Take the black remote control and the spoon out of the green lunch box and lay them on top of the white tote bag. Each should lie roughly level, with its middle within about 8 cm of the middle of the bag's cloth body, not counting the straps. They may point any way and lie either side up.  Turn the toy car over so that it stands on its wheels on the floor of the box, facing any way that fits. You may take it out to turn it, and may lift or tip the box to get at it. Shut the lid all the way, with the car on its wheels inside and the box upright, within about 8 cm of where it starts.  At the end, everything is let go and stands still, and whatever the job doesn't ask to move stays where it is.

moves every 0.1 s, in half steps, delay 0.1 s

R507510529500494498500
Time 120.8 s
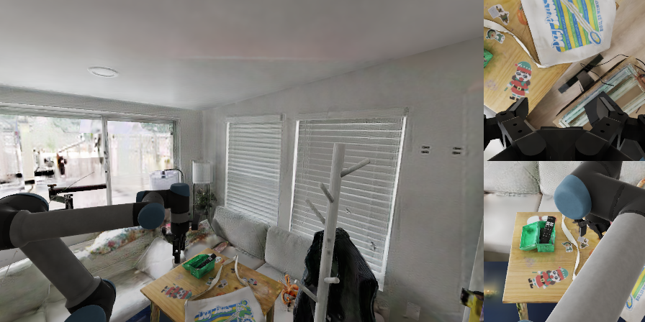C507 R442628442500600498509498400085

R513522558502490498500
R523538599503482495500
R527546619503478495500
R531552635503474495500
R531552635501474496500
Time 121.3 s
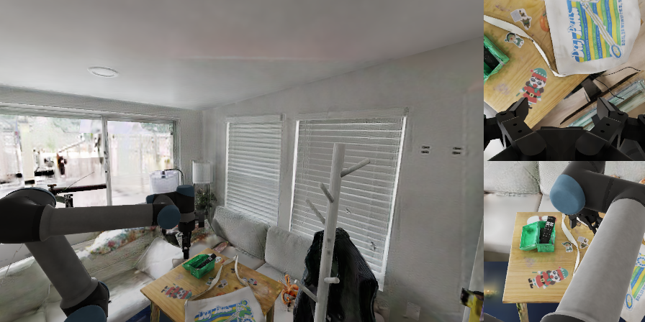C507 R447635460503600500520500402085

R530552633501474496500
R531552635501474496500
R530552633500474500500
R531554635498474502500
R528554633497474505500
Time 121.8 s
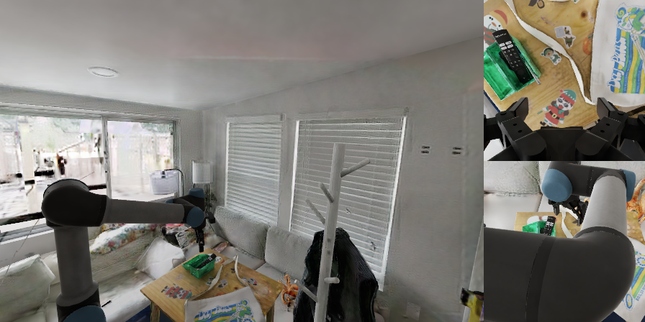C507 R454646491506600502540500408085

R529554635499474504500
R528554633499474504500
R528556633497476505500
R524572615497482503500
R521588600498486502500
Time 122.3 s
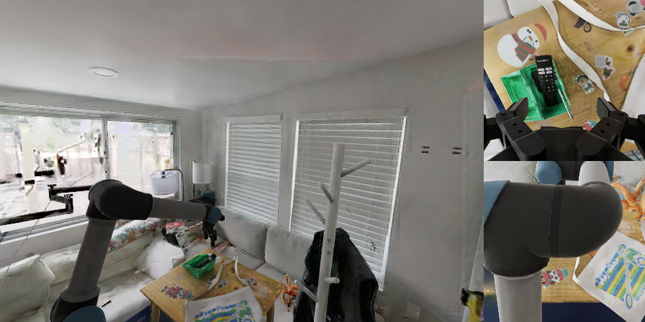C507 R461658521502600502557500418085

R513586565498492502500
R508572543
R500542516
R497522507
R496504501
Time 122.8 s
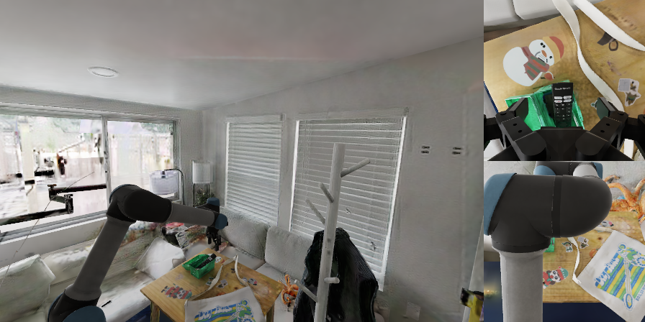C507 R464672533501600501561500421085

R496504501
R496504499
R498504498
hold
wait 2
R500532502500500500478
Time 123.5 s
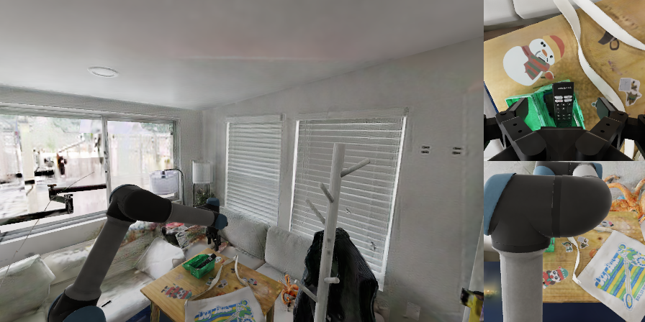C507 R464672533501600501561500421085

R500564502500498500478
R500576502500498500469
R498566498500498500484
R498540498500500500484
R498524498500500500493
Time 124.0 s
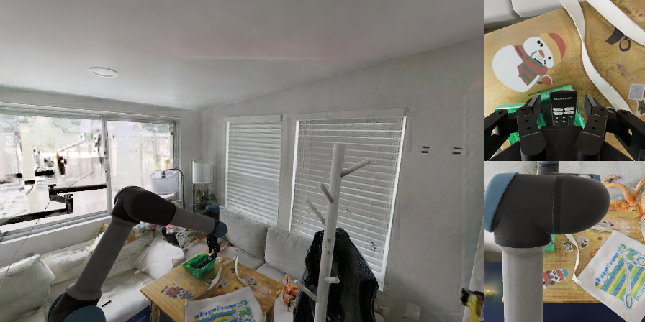C507 R464684534501600501562500421054

R500506500500500500460
R500504500500500500460
R500502500500500500460
R500502500500500500466
R500502500500500500465
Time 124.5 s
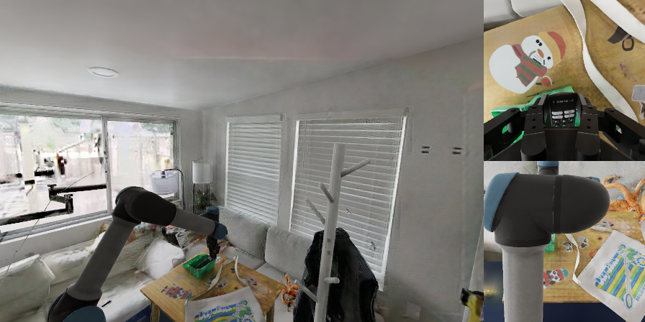C507 R464686534501600501561500421035

R500502500500500500465
R508474506492500510490
R517446512486500518490
R529424512481498525490
R533426503481498523490
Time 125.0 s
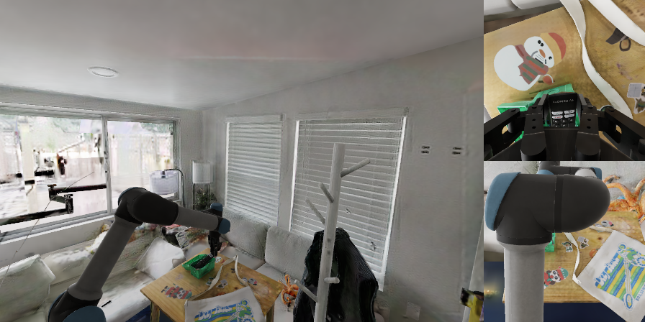C507 R465680535494600495562500421035

R545456453486492518490
R553486410490486510490
R561512371493480506490
R565510370493480506490
R563512364493480506490
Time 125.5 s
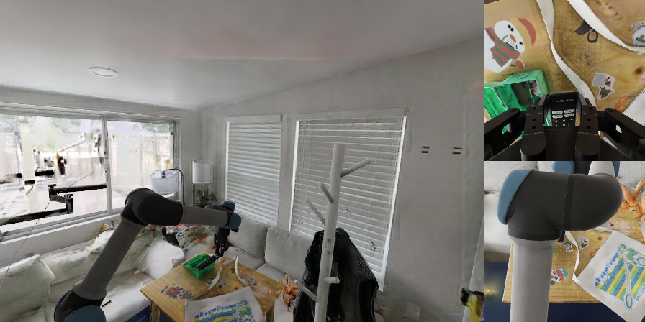C507 R476675519484597484569499428035

R566510366493482506490
R563510364495482503490
R563510364495482503490
R563510364495480503490
R563510364493480506490
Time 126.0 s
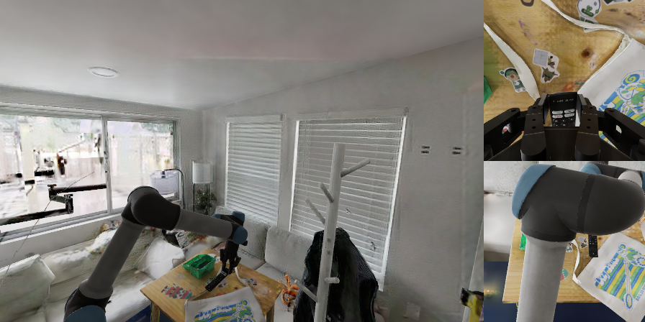C507 R490680489482595476579499439035

R563510364493480506490
R563512364493480504490
R558518378495482503490
R553524389495484503490
R531546431497490503490
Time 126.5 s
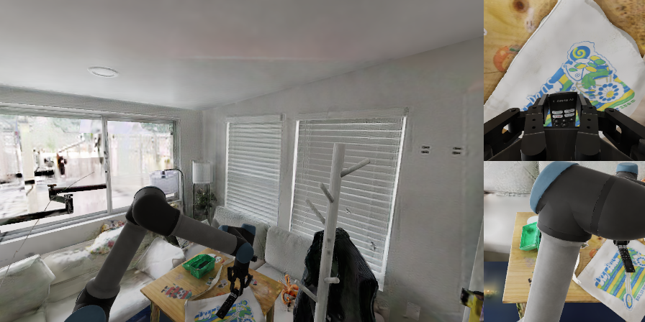C507 R503684460482593468588500452035

R517568465
R505564493
R503546497
R502522498
R502514498
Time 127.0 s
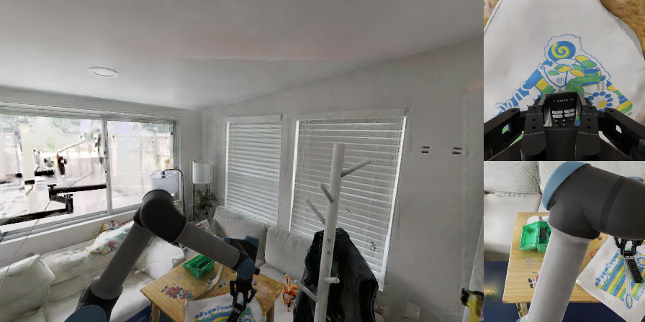C507 R506696454483593467589501455035

R501504496500500498521
R501502496500500498521
R499500496500500500521
R502496498500500500516
R502496498
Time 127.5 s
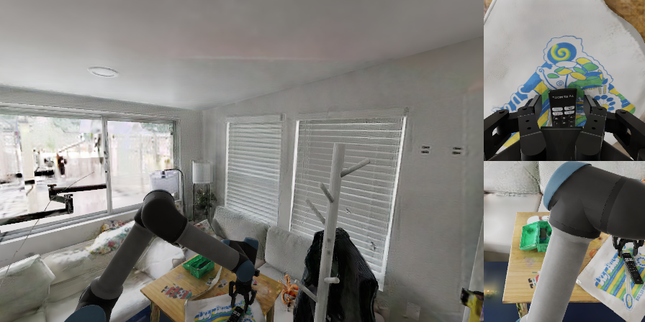C507 R506698453483593467589500455054

R502496500
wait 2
R502466500
R502432500
R481408517502500498500
R460408534505500497500
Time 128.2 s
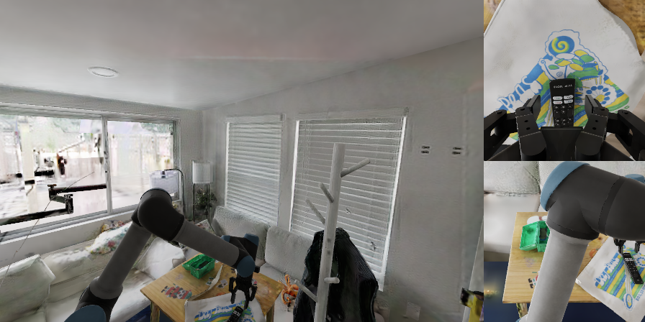C507 R506690453483593466589500455055

R425432566509500496500
R402454584513500495500
R385472598513500493492
R385472596513500493492
R387472598513500493490
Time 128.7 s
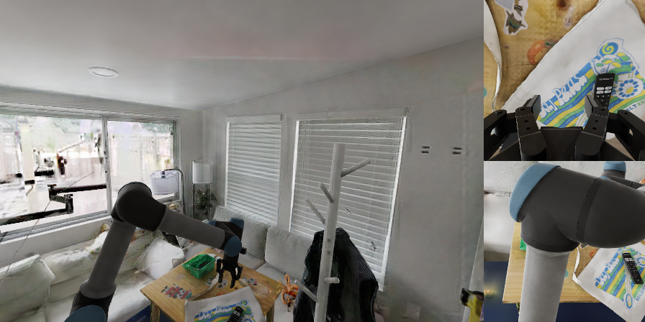C507 R487678469487596474589500455052

R385472596515500493500
R386472596515500493494
R385472596513500493500
R388482595511500495495
R388492593509500496500
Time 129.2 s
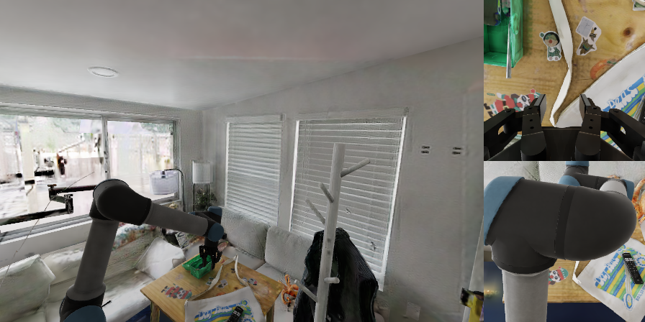C507 R462671491492598484589500454042

R412508573506500499500
R432516554
R467516528
R485508514
R498502502
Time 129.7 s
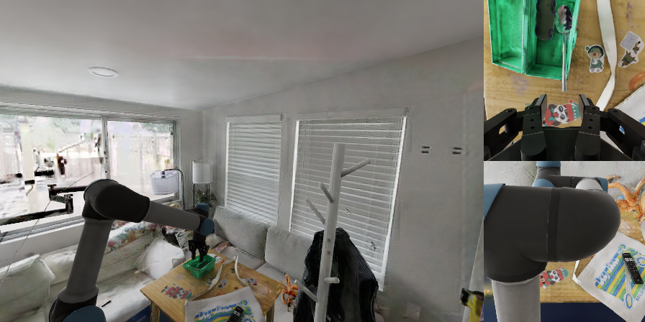C507 R446673504493599487589500454040

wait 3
R500524500500500500494
R502546500500500500494
R502558498500500500489
R502554498500500500495
R502544498500500500492
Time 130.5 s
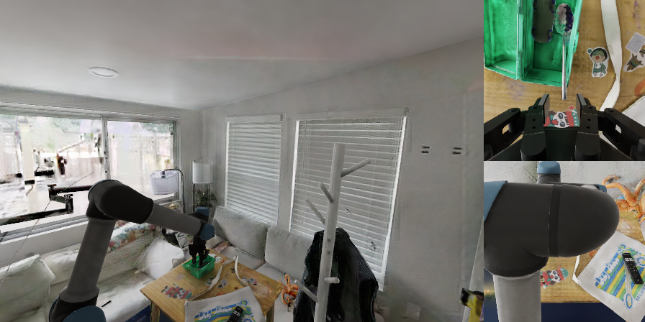C507 R446680504494599488589500454032

R502536500
R502524500500500500489
R500516498500500500492
R499510496500500500474
R497506495498500500481
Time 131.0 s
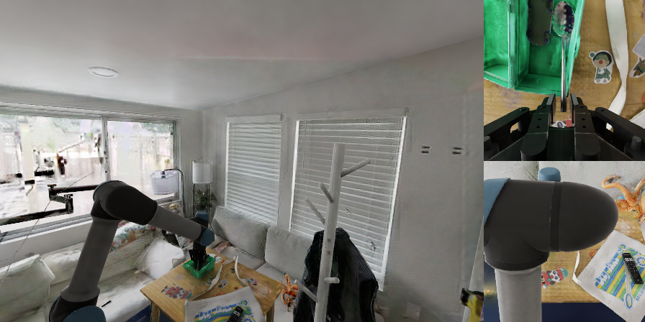C507 R447686505494599488589500454019

R499504494498500500482
R499502496498500500493
R499502496500500500492
R499502496500500500492
R499502496
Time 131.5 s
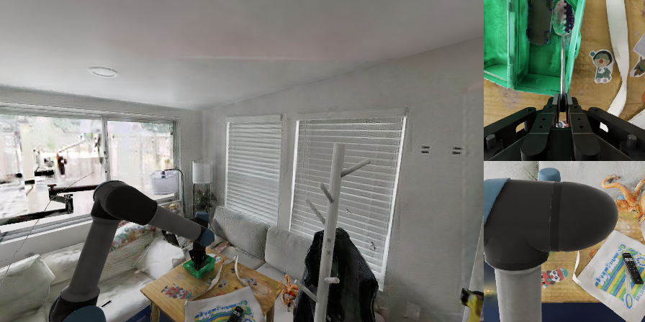C507 R447686504494599488589500455008

hold
hold
R495474489509500496492
R491448479519500492492
R490426467526500488492
R493424463527500486492
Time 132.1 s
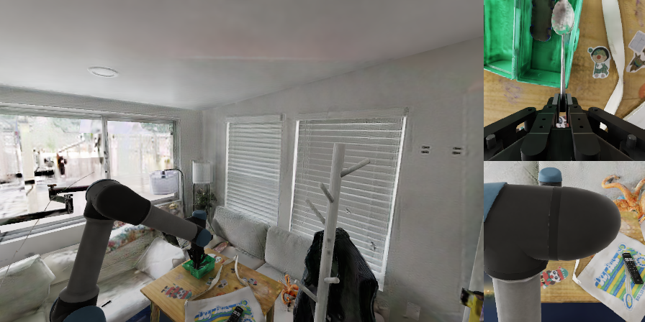C507 R445681502497600495589500455008

R517454430524500488492
R541482402518500490492
R561510379513500493492
R562512377511500493492
R564516375511500495492
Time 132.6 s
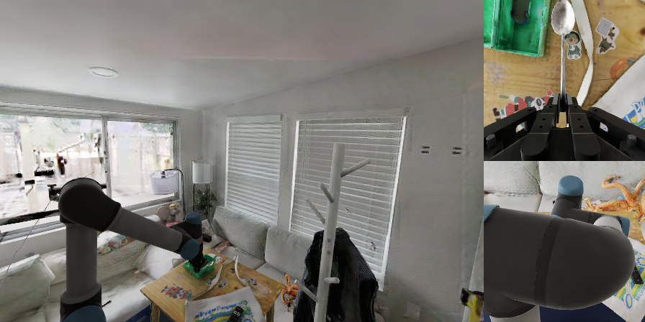C507 R452675482505599509589500455008

R564516375511500495492
R566516374511500493492
R564516375511500493492
R564516375511500493492
R564516375511500493492
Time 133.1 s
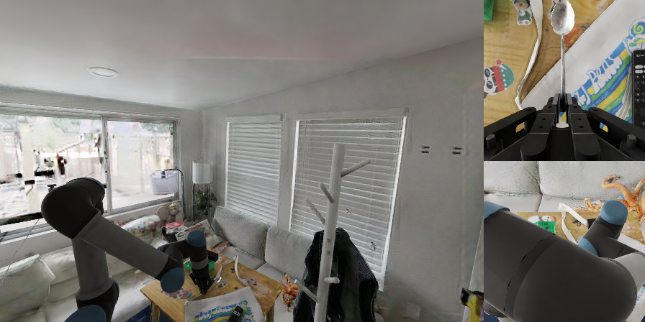C507 R466680453508598517589501455008

R559524388509500494492
R550530404507500494492
R530554444
R515570474
R504564499
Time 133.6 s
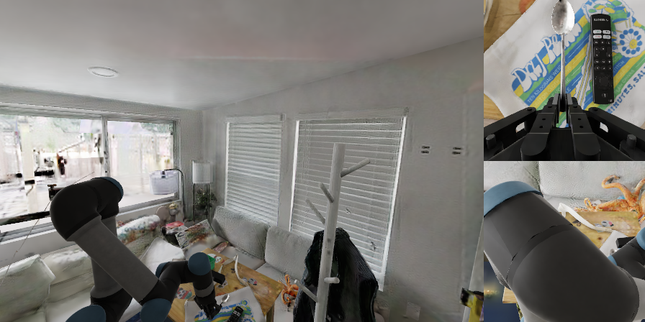C507 R477688432512597523589500455008

R502544502
R502520502
R500514502
R500504500500500500520
R500504498500500500520
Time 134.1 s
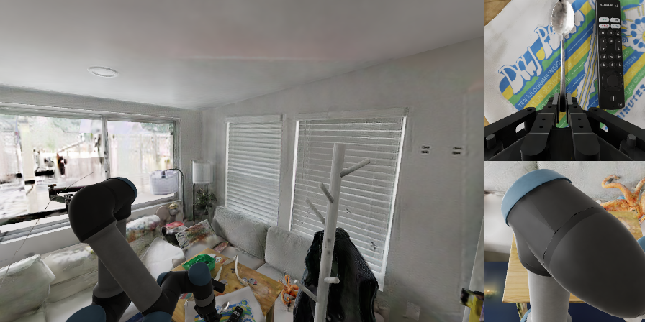C507 R477696432512597523589500455008

R500500498500500500520
R502500500502500500511
hold
hold
hold
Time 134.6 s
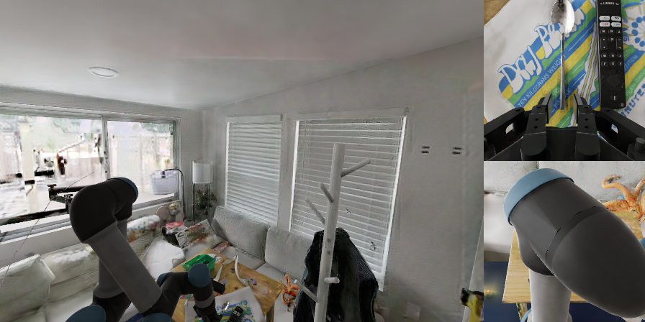C507 R477696432511597523589501454028

hold
R500466500
R500432500
R489410525489488496500
R478416548480478492500
R455446590462458488500
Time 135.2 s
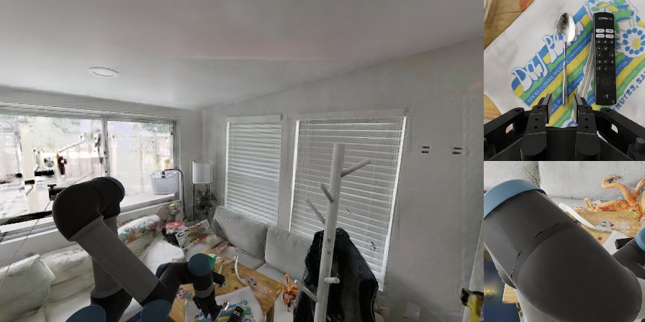C507 R475684436511598518592497460028

R443472611453448484500
R434490632445438482500
R436490632445440482500
R434490632445440484500
R434490632445440484500
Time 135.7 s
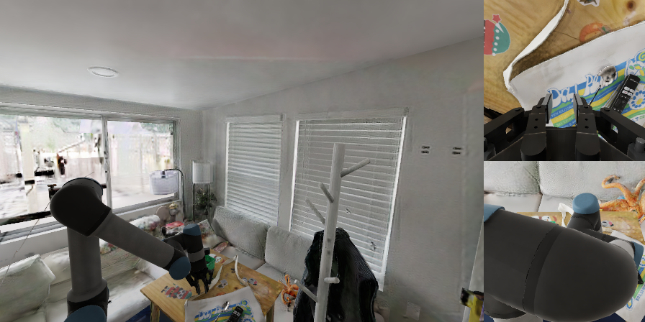C507 R462680460521597489598479504028

R434490632445438484500
R436490634445440484500
R436490632445440484500
R434490634445440484500
R435498630449444485500
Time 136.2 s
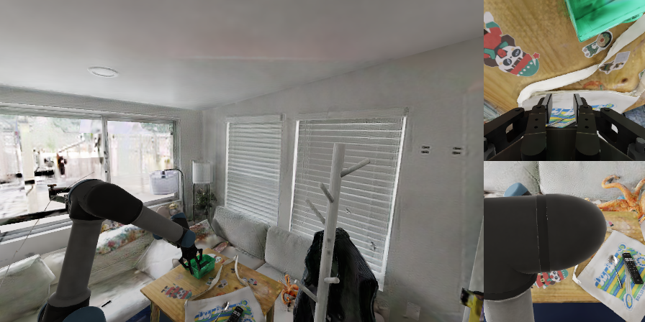C507 R447677490545582464580481557028

R439504627452448486500
R455526592471468490500
R469540562487484495500
R487534525
R492514512
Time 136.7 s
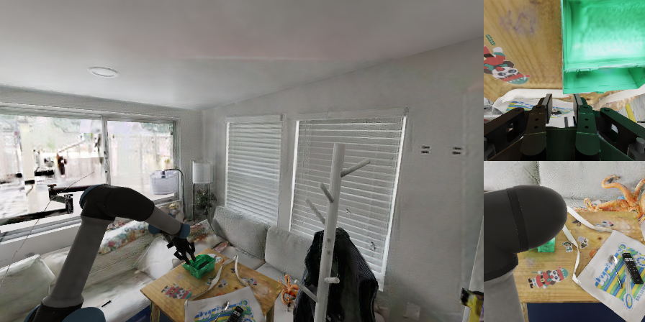C507 R436682512562568460559493580028

hold
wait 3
R513522493500502500494
R527542484500502500494
R534552480500502500494
R530546481
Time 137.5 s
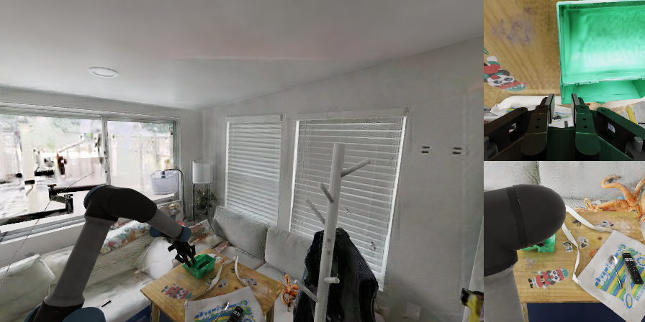C507 R440688510562568460560493580022

R520530487498500500493
R512518489498500500493
R507506494498500500478
R505504495500500500485
R503502497500500500485
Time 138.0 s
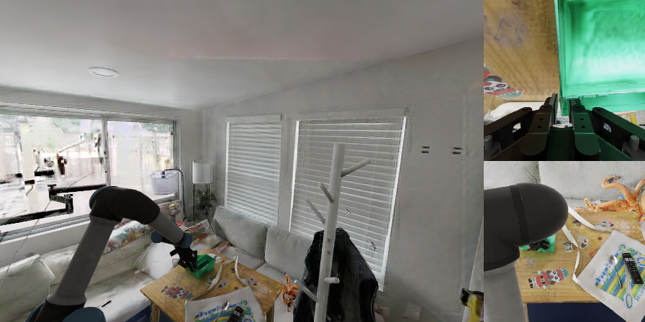C507 R442691508562568460560493580008

hold
hold
hold
hold
R502470498506500509497
R502438498512500518497
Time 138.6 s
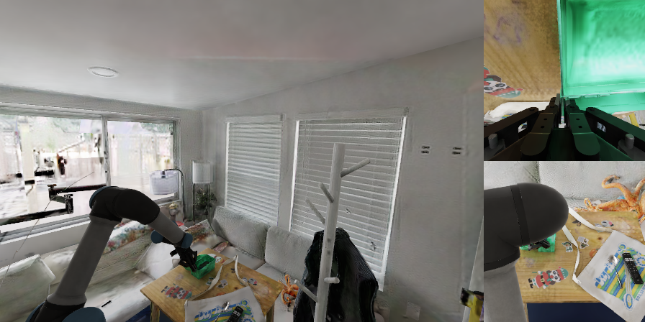C507 R443691508561568460560493580003

R520426471525494535497
R539438446532486548497
R564464412540478561497
R576480401541476564497
R584496391540474569497
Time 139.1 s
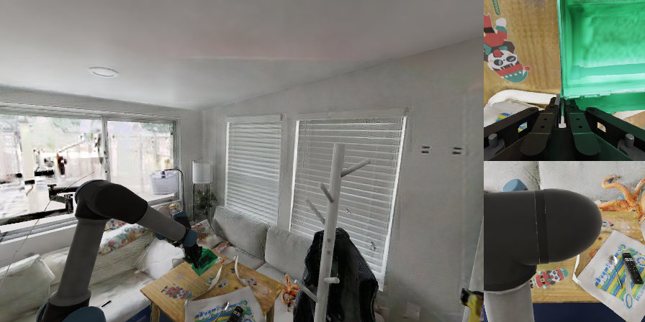C507 R450680497536591482554495584003

R584496393538474569497
R566504421537480572497
R550512448535488574497
R530522479534496576497
R524526486534500576497
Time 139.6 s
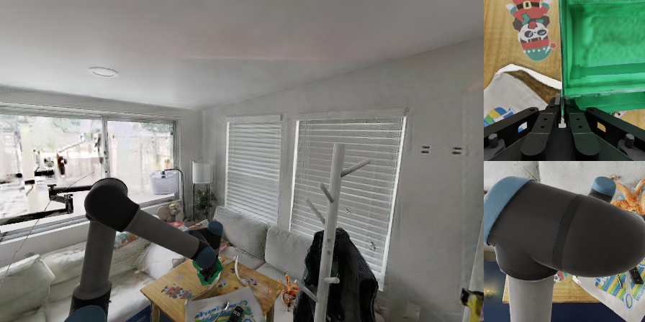C507 R465682478480597512543498590003

R519528496532500577497
R521528495532500577497
R518524498527500566497
R514520497525500554497
R508514498517500537497
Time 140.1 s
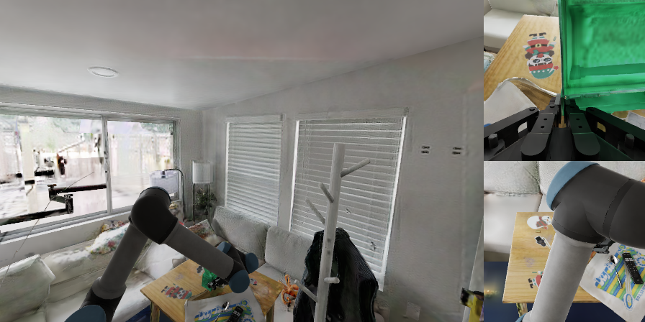C507 R469688477431564532544502590003

R508510498512500526497
R506506501508500519497
R506506501508500519497
R506506501509500521497
R506506499508500519497
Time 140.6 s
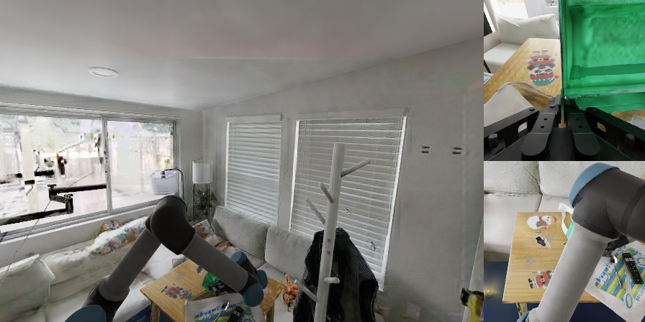C507 R470690476418544538543503590003

R508506500508500519497
R506506499508500519497
R506504501505502511497
hold
hold
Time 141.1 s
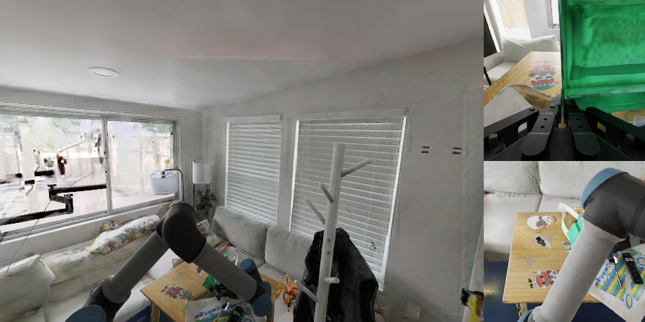C507 R471691476414533540543504590003

hold
hold
R495492503494500483497
R489484505487500468497
R479474509477500446497
R476468510472500432497
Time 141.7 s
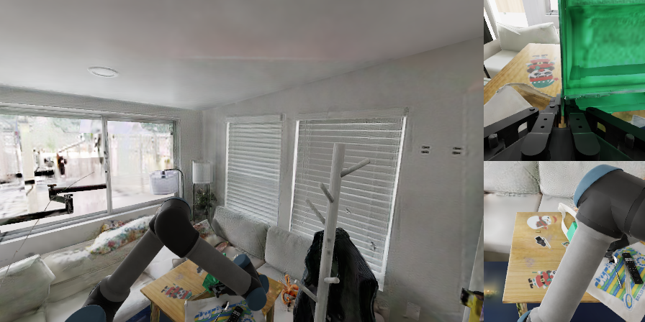C507 R470690476419545538544503590003

R472464513470498423497
R473464514468498423497
R469474528469500425497
R466482539469500425497
R461494552470500425497
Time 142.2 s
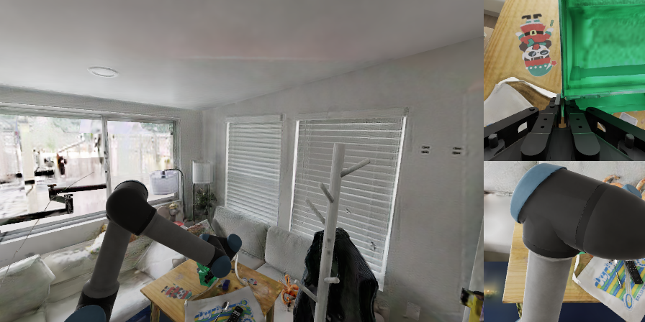C507 R464684480460589521544499590003

R460498560470500423497
R457502565470500423497
R460500567469500425497
R457500565469500425497
R457502565469500425497
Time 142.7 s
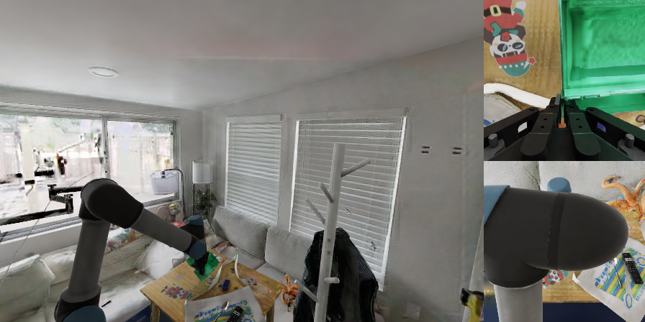C507 R454684496524597494541495591003

R457504565470500425497
R459504565470500425497
R464516547475500436497
R468530530480498447497
R480534511489500472497
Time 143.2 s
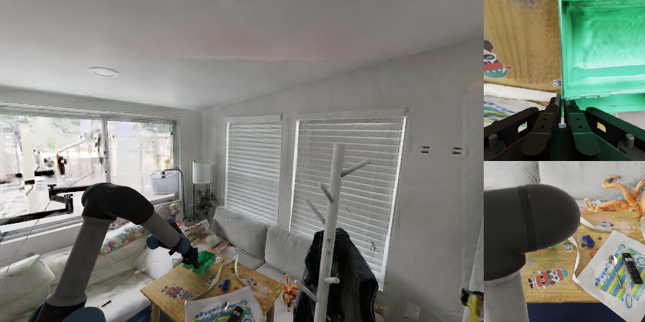C507 R446686507570567476538493592003

R489528507495500487497
R497516503
R498512502
R498502502500498500519
R500500502500498500519
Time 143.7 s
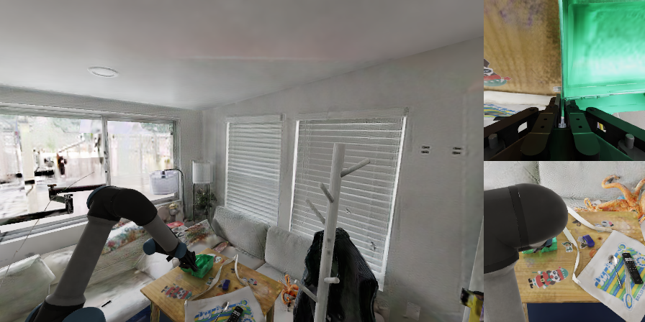C507 R444691508573563474538494592003

R500500500500500500519
R500500500500500498508
hold
hold
hold
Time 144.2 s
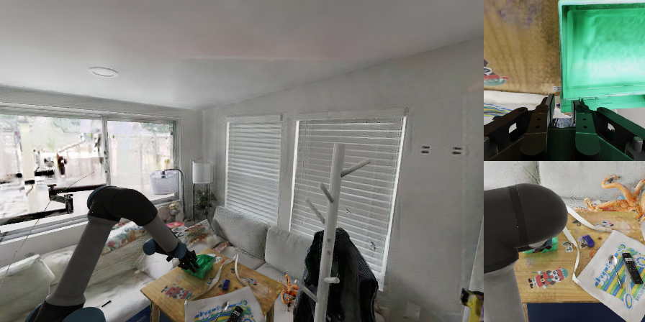C507 R445690508574562475537494593022

hold
R492466502
R486434503
R512422497504492518512
R542438488507484537512
R586472474508472562529
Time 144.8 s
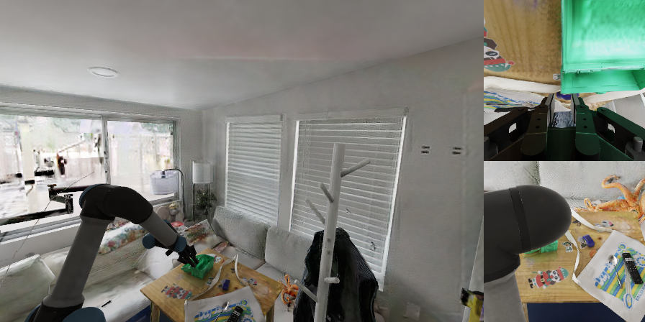C507 R445681508570567477535495594027

R607496467508468572519
R623512462510464578536
R623510462510464580523
R621512462511466573534
R619516463510470570522
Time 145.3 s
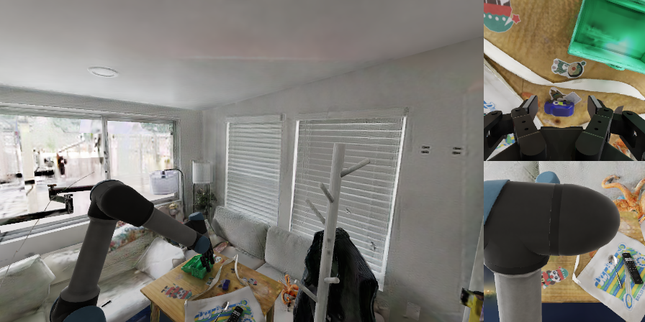C507 R469681500525597495510503599066

R590532471505482542516
R565544479503492520506
R529534491
R514514497
hold
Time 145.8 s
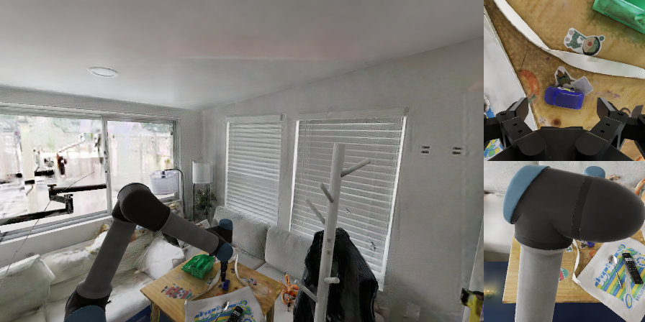C507 R485688495500600500499500600085

hold
R515514501500516500500
R525530502500534500500
R525554502500534500495
R517564502500522500495
R508558500500508500495
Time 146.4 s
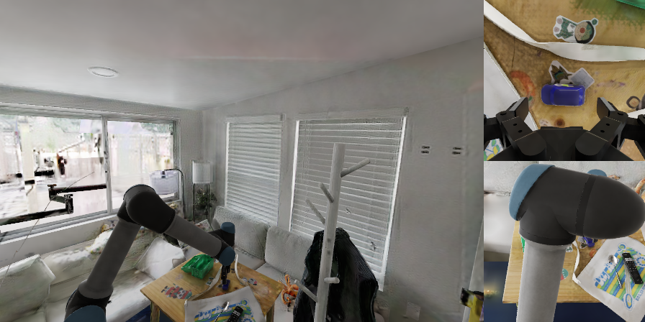C507 R488695495500600500515500599082

R504544499
R500522498500500500495
R500510498500500500495
R500500498500500500460
R500496498500500500460
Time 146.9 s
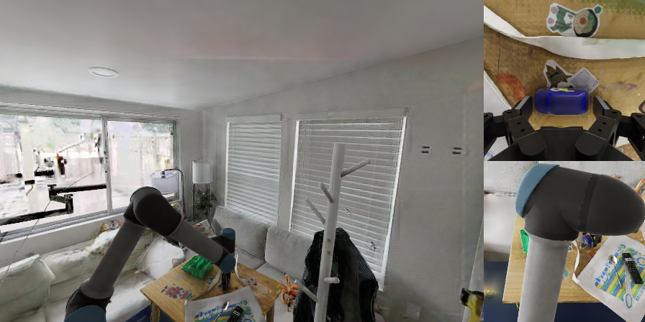C507 R489702495500600500517500599075

R500494498500500500460
R500492498500500500460
R500494500500500500460
R502496500500500500460
R502496500502500498460
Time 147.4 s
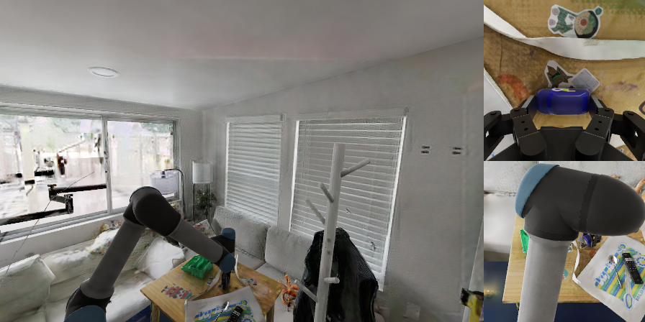C507 R489701495499600499517501599064

hold
hold
hold
hold
R500466500
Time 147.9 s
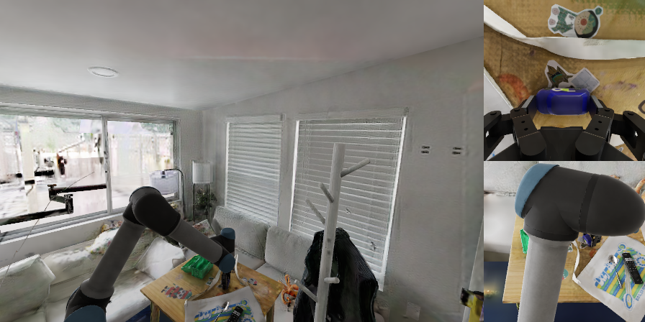C507 R489701495500600500517500599064

R500434500
R492398508500502500490
R483390514
R446422541500510500490
R414462565500514500490
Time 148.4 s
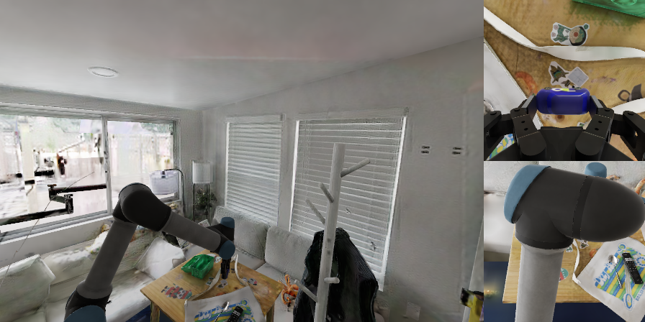C507 R486684497500600500518500598064

R386496585500518500490
R382504586500518500490
R380508587500518500490
R382510586500518500490
R405508571500514500490
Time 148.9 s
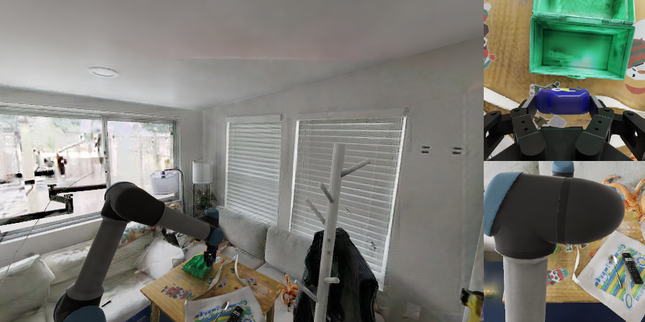C507 R462682515500600500532500595064

R426508554500512500490
R463508527500506500490
R482506512
R498504500
R498504500
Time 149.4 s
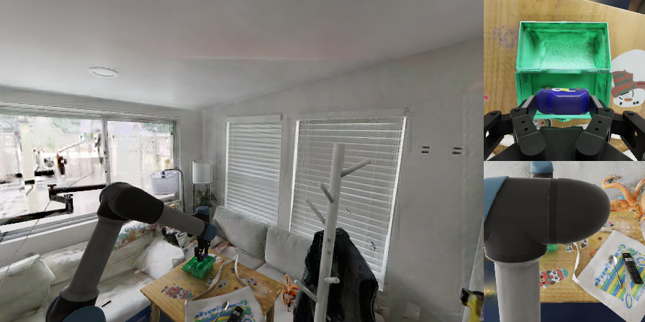C507 R450683523500600500538500593064

R498504500
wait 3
R504528499
R507556496500504500490
R505574497
R503570497
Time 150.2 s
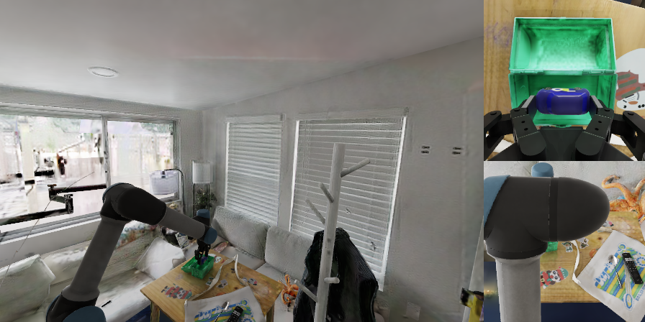C507 R451689523500600500539500592063

R500552498
R500536498
R498520498
R500514498
R500508498500500500514
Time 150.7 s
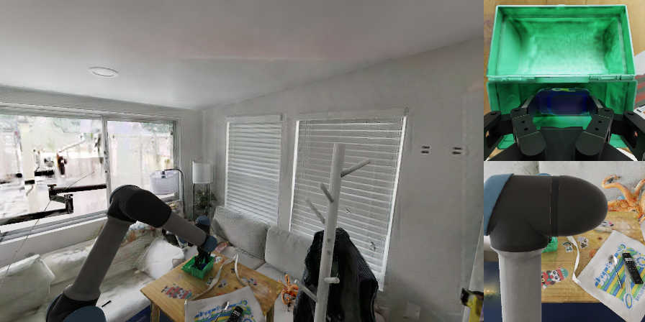C507 R451698523500600500539500592063

R502506498500500500506
R502504498500500500506
R502502498
hold
hold
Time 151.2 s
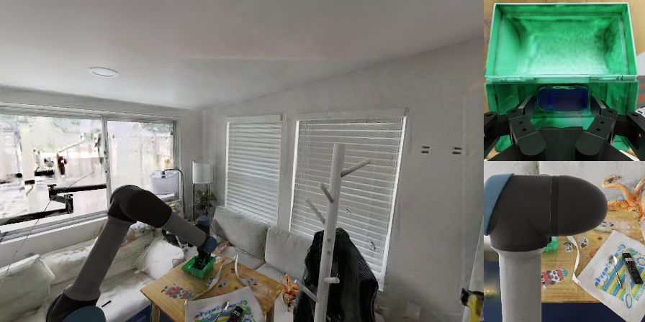C507 R451699523500600500539500592070

hold
R500468498
R500436498
R500406500500502498500
R498400502502506498500
R484424512505528485494
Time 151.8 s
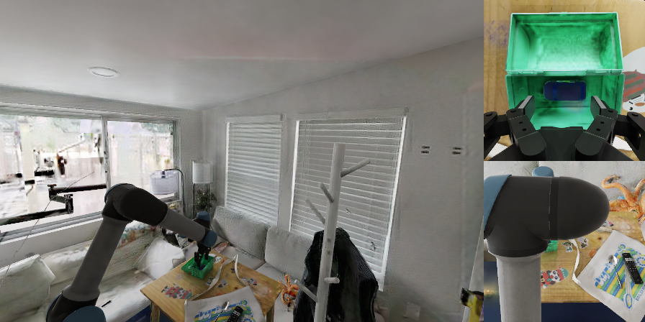C507 R451689523500600499540500592070

R471450517508548473494
R456478524511568460486
R452484523513572458492
R448490524514576456485
R450490522513576456492
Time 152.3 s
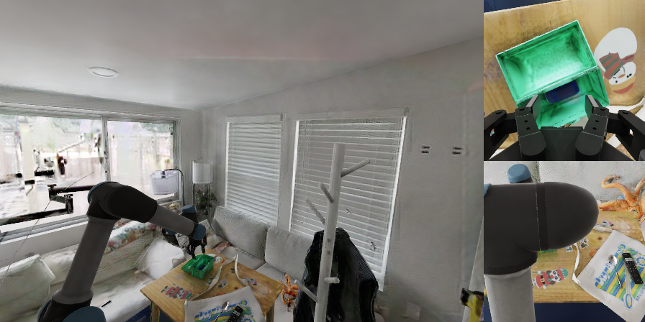C507 R442680527528596500576478561056

R448492522513578456485
R448494522513578456491
R448494524513576456485
R448494524513576456491
R446506525516568451487
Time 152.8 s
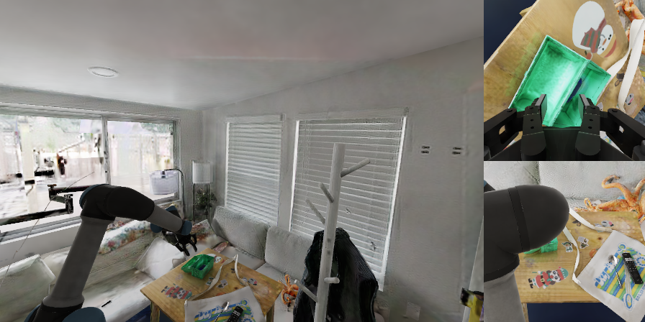C507 R432679531553584485585449512037

R446518525518560445493
R455526520515542449491
R465524518511528459500
R481514508505512478500
R491506506502504489500
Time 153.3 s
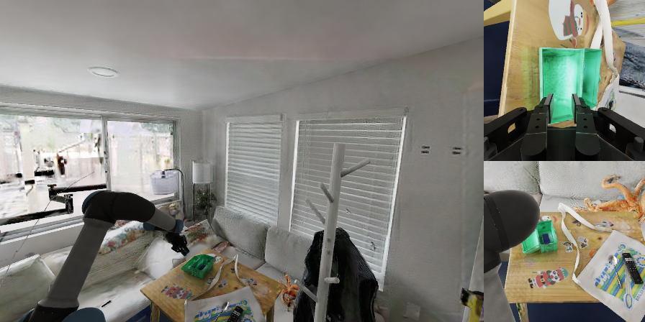C507 R422684535571563469559422477023

hold
hold
hold
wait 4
R500522500499500494500
R498548500496500491500
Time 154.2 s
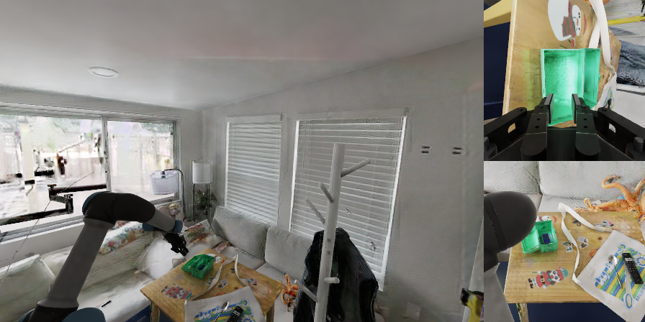C507 R421685536573561469556421476023

R502562500495500487500
R505558497495500489500
R515540493498500492500
R522528489
R528518487
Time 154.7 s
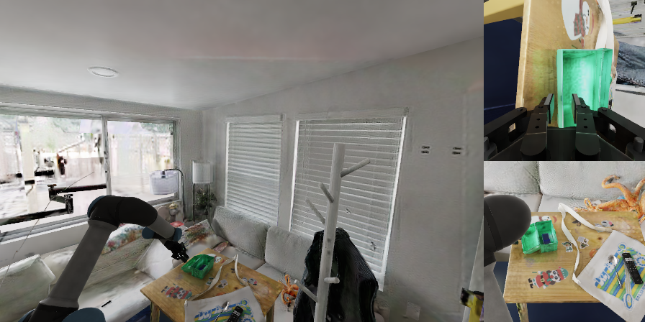C507 R423695535577554468550416478023

R528516487
R526512486
R526510486
R512498491
R502486498
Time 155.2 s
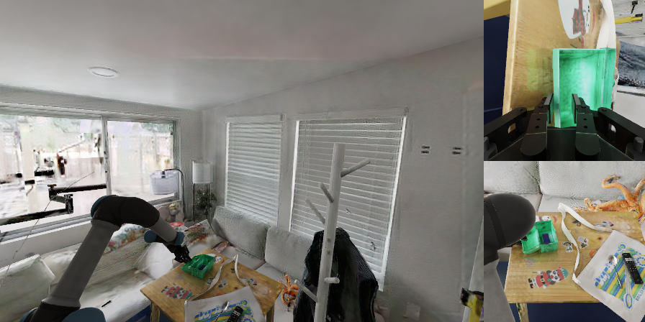C507 R428697533577554468550416478023

R492476502
R493474504
R489464505
R489456507
R491446504
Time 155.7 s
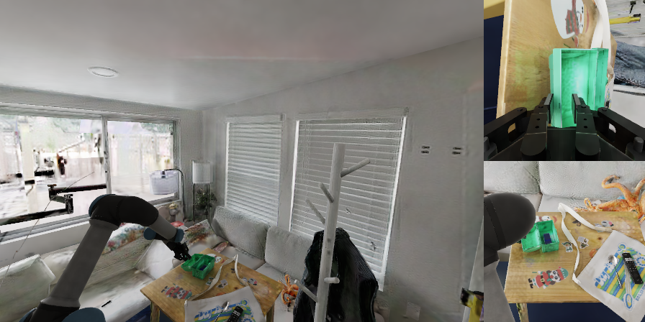C507 R427692533577554467550416479023

R495442503
R500442500
R506444499
R506464499500500502476
R504484499500500500476
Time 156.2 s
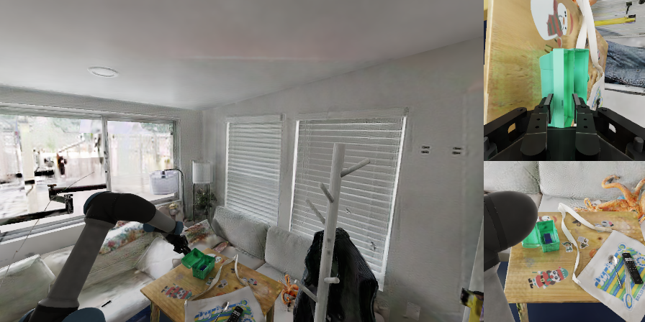C507 R426681533577554467550416479023

R502498500500502500477
R502498500502502500487
R502498500500500500487
R502500500500500500487
R507486496508500519490
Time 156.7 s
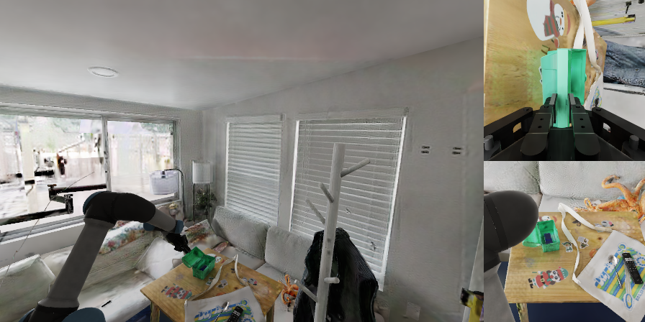C507 R426680534577554467550416479013

R511474495517500537490
R521460491526500558490
R526456488527500566490
R533458484531500571490
R535462484531500573490
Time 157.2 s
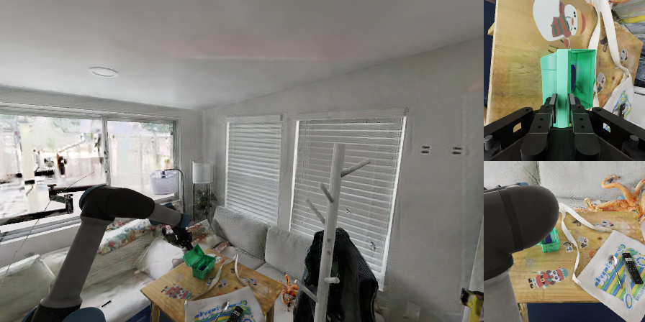C507 R430674532552582477575443468013

R541470482531500573490
R543474482531500571490
R548482479531500571490
R550488476531500571490
R552496476531500571490
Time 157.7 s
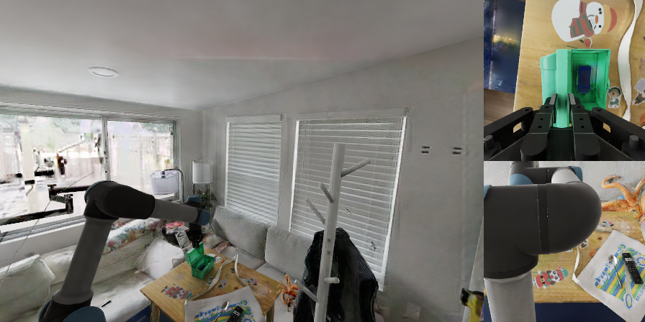C507 R441668527492600502592508461013

R552502476533500571490
R550512478533500571490
R551518480531500571490
R547526483531500571490
R547530483531500571490
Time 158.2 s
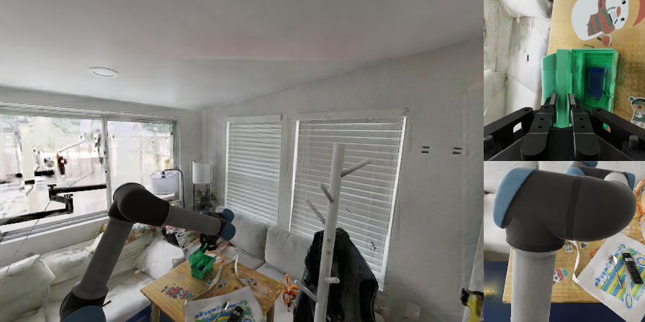C507 R451670523445580523574560468013

R542540484533500571490
R540544485531500571490
R530540489526502558490
R525532492521502547490
R512518497512500524490
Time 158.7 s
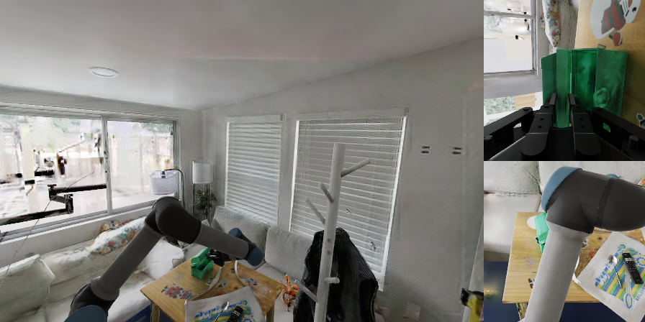C507 R459678519414535536532594486013

R506510499504500509490
hold
hold
hold
hold
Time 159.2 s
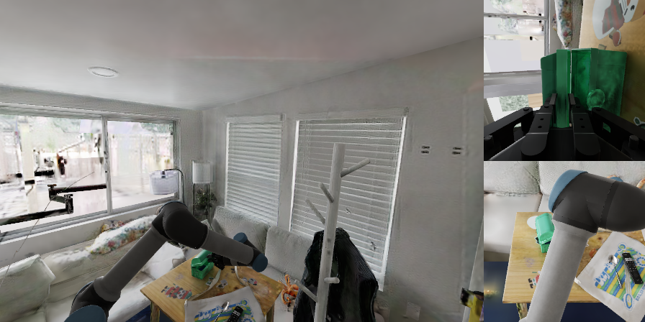C507 R460679519412528537525596488013

R502502500502500500514
R502502500502500500510
R517498494500500500510
R532492487498500498500
R548468479492500481515
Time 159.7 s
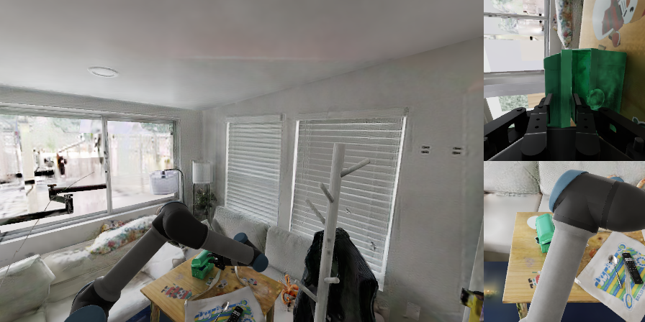C507 R462679519412528538526596489024

R552446476486500466516
R548436479482500459526
R543444482486500464515
R524468488491500479511
R509486496496500493500
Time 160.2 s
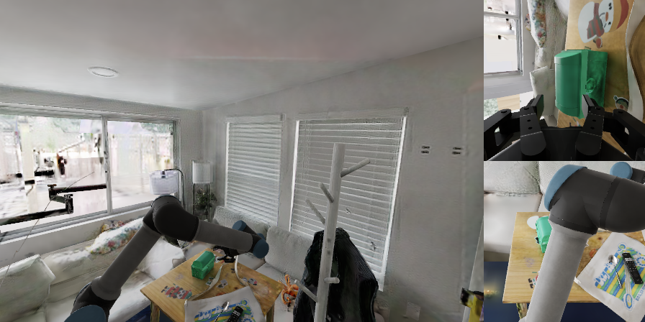C507 R472669514421551534547586480049

hold
hold
hold
hold
hold
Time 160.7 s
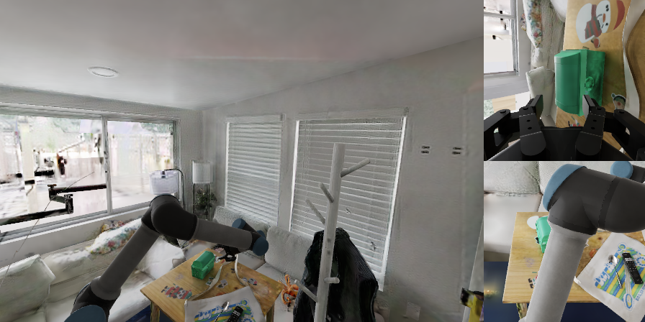C507 R473668514422553533548585479050

hold
hold
hold
hold
hold
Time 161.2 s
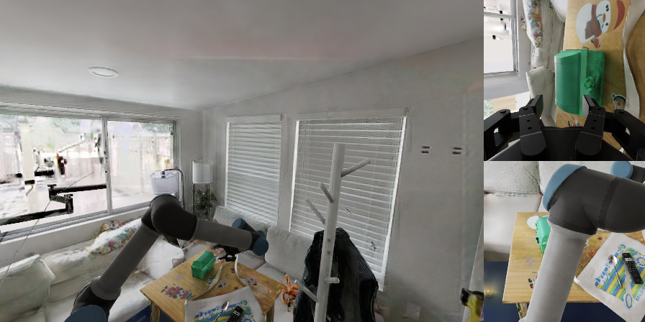C507 R473668514422553533548585479050

hold
hold
hold
hold
hold
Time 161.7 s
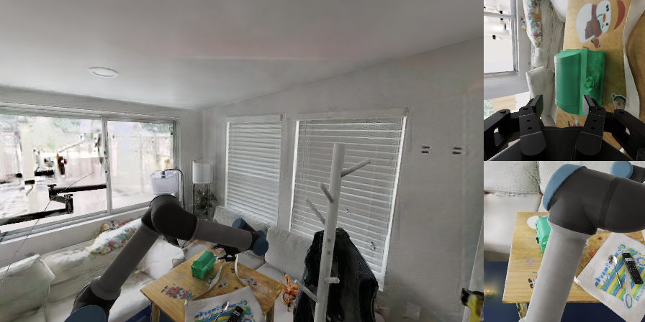C507 R473668514422553533548585479050

done
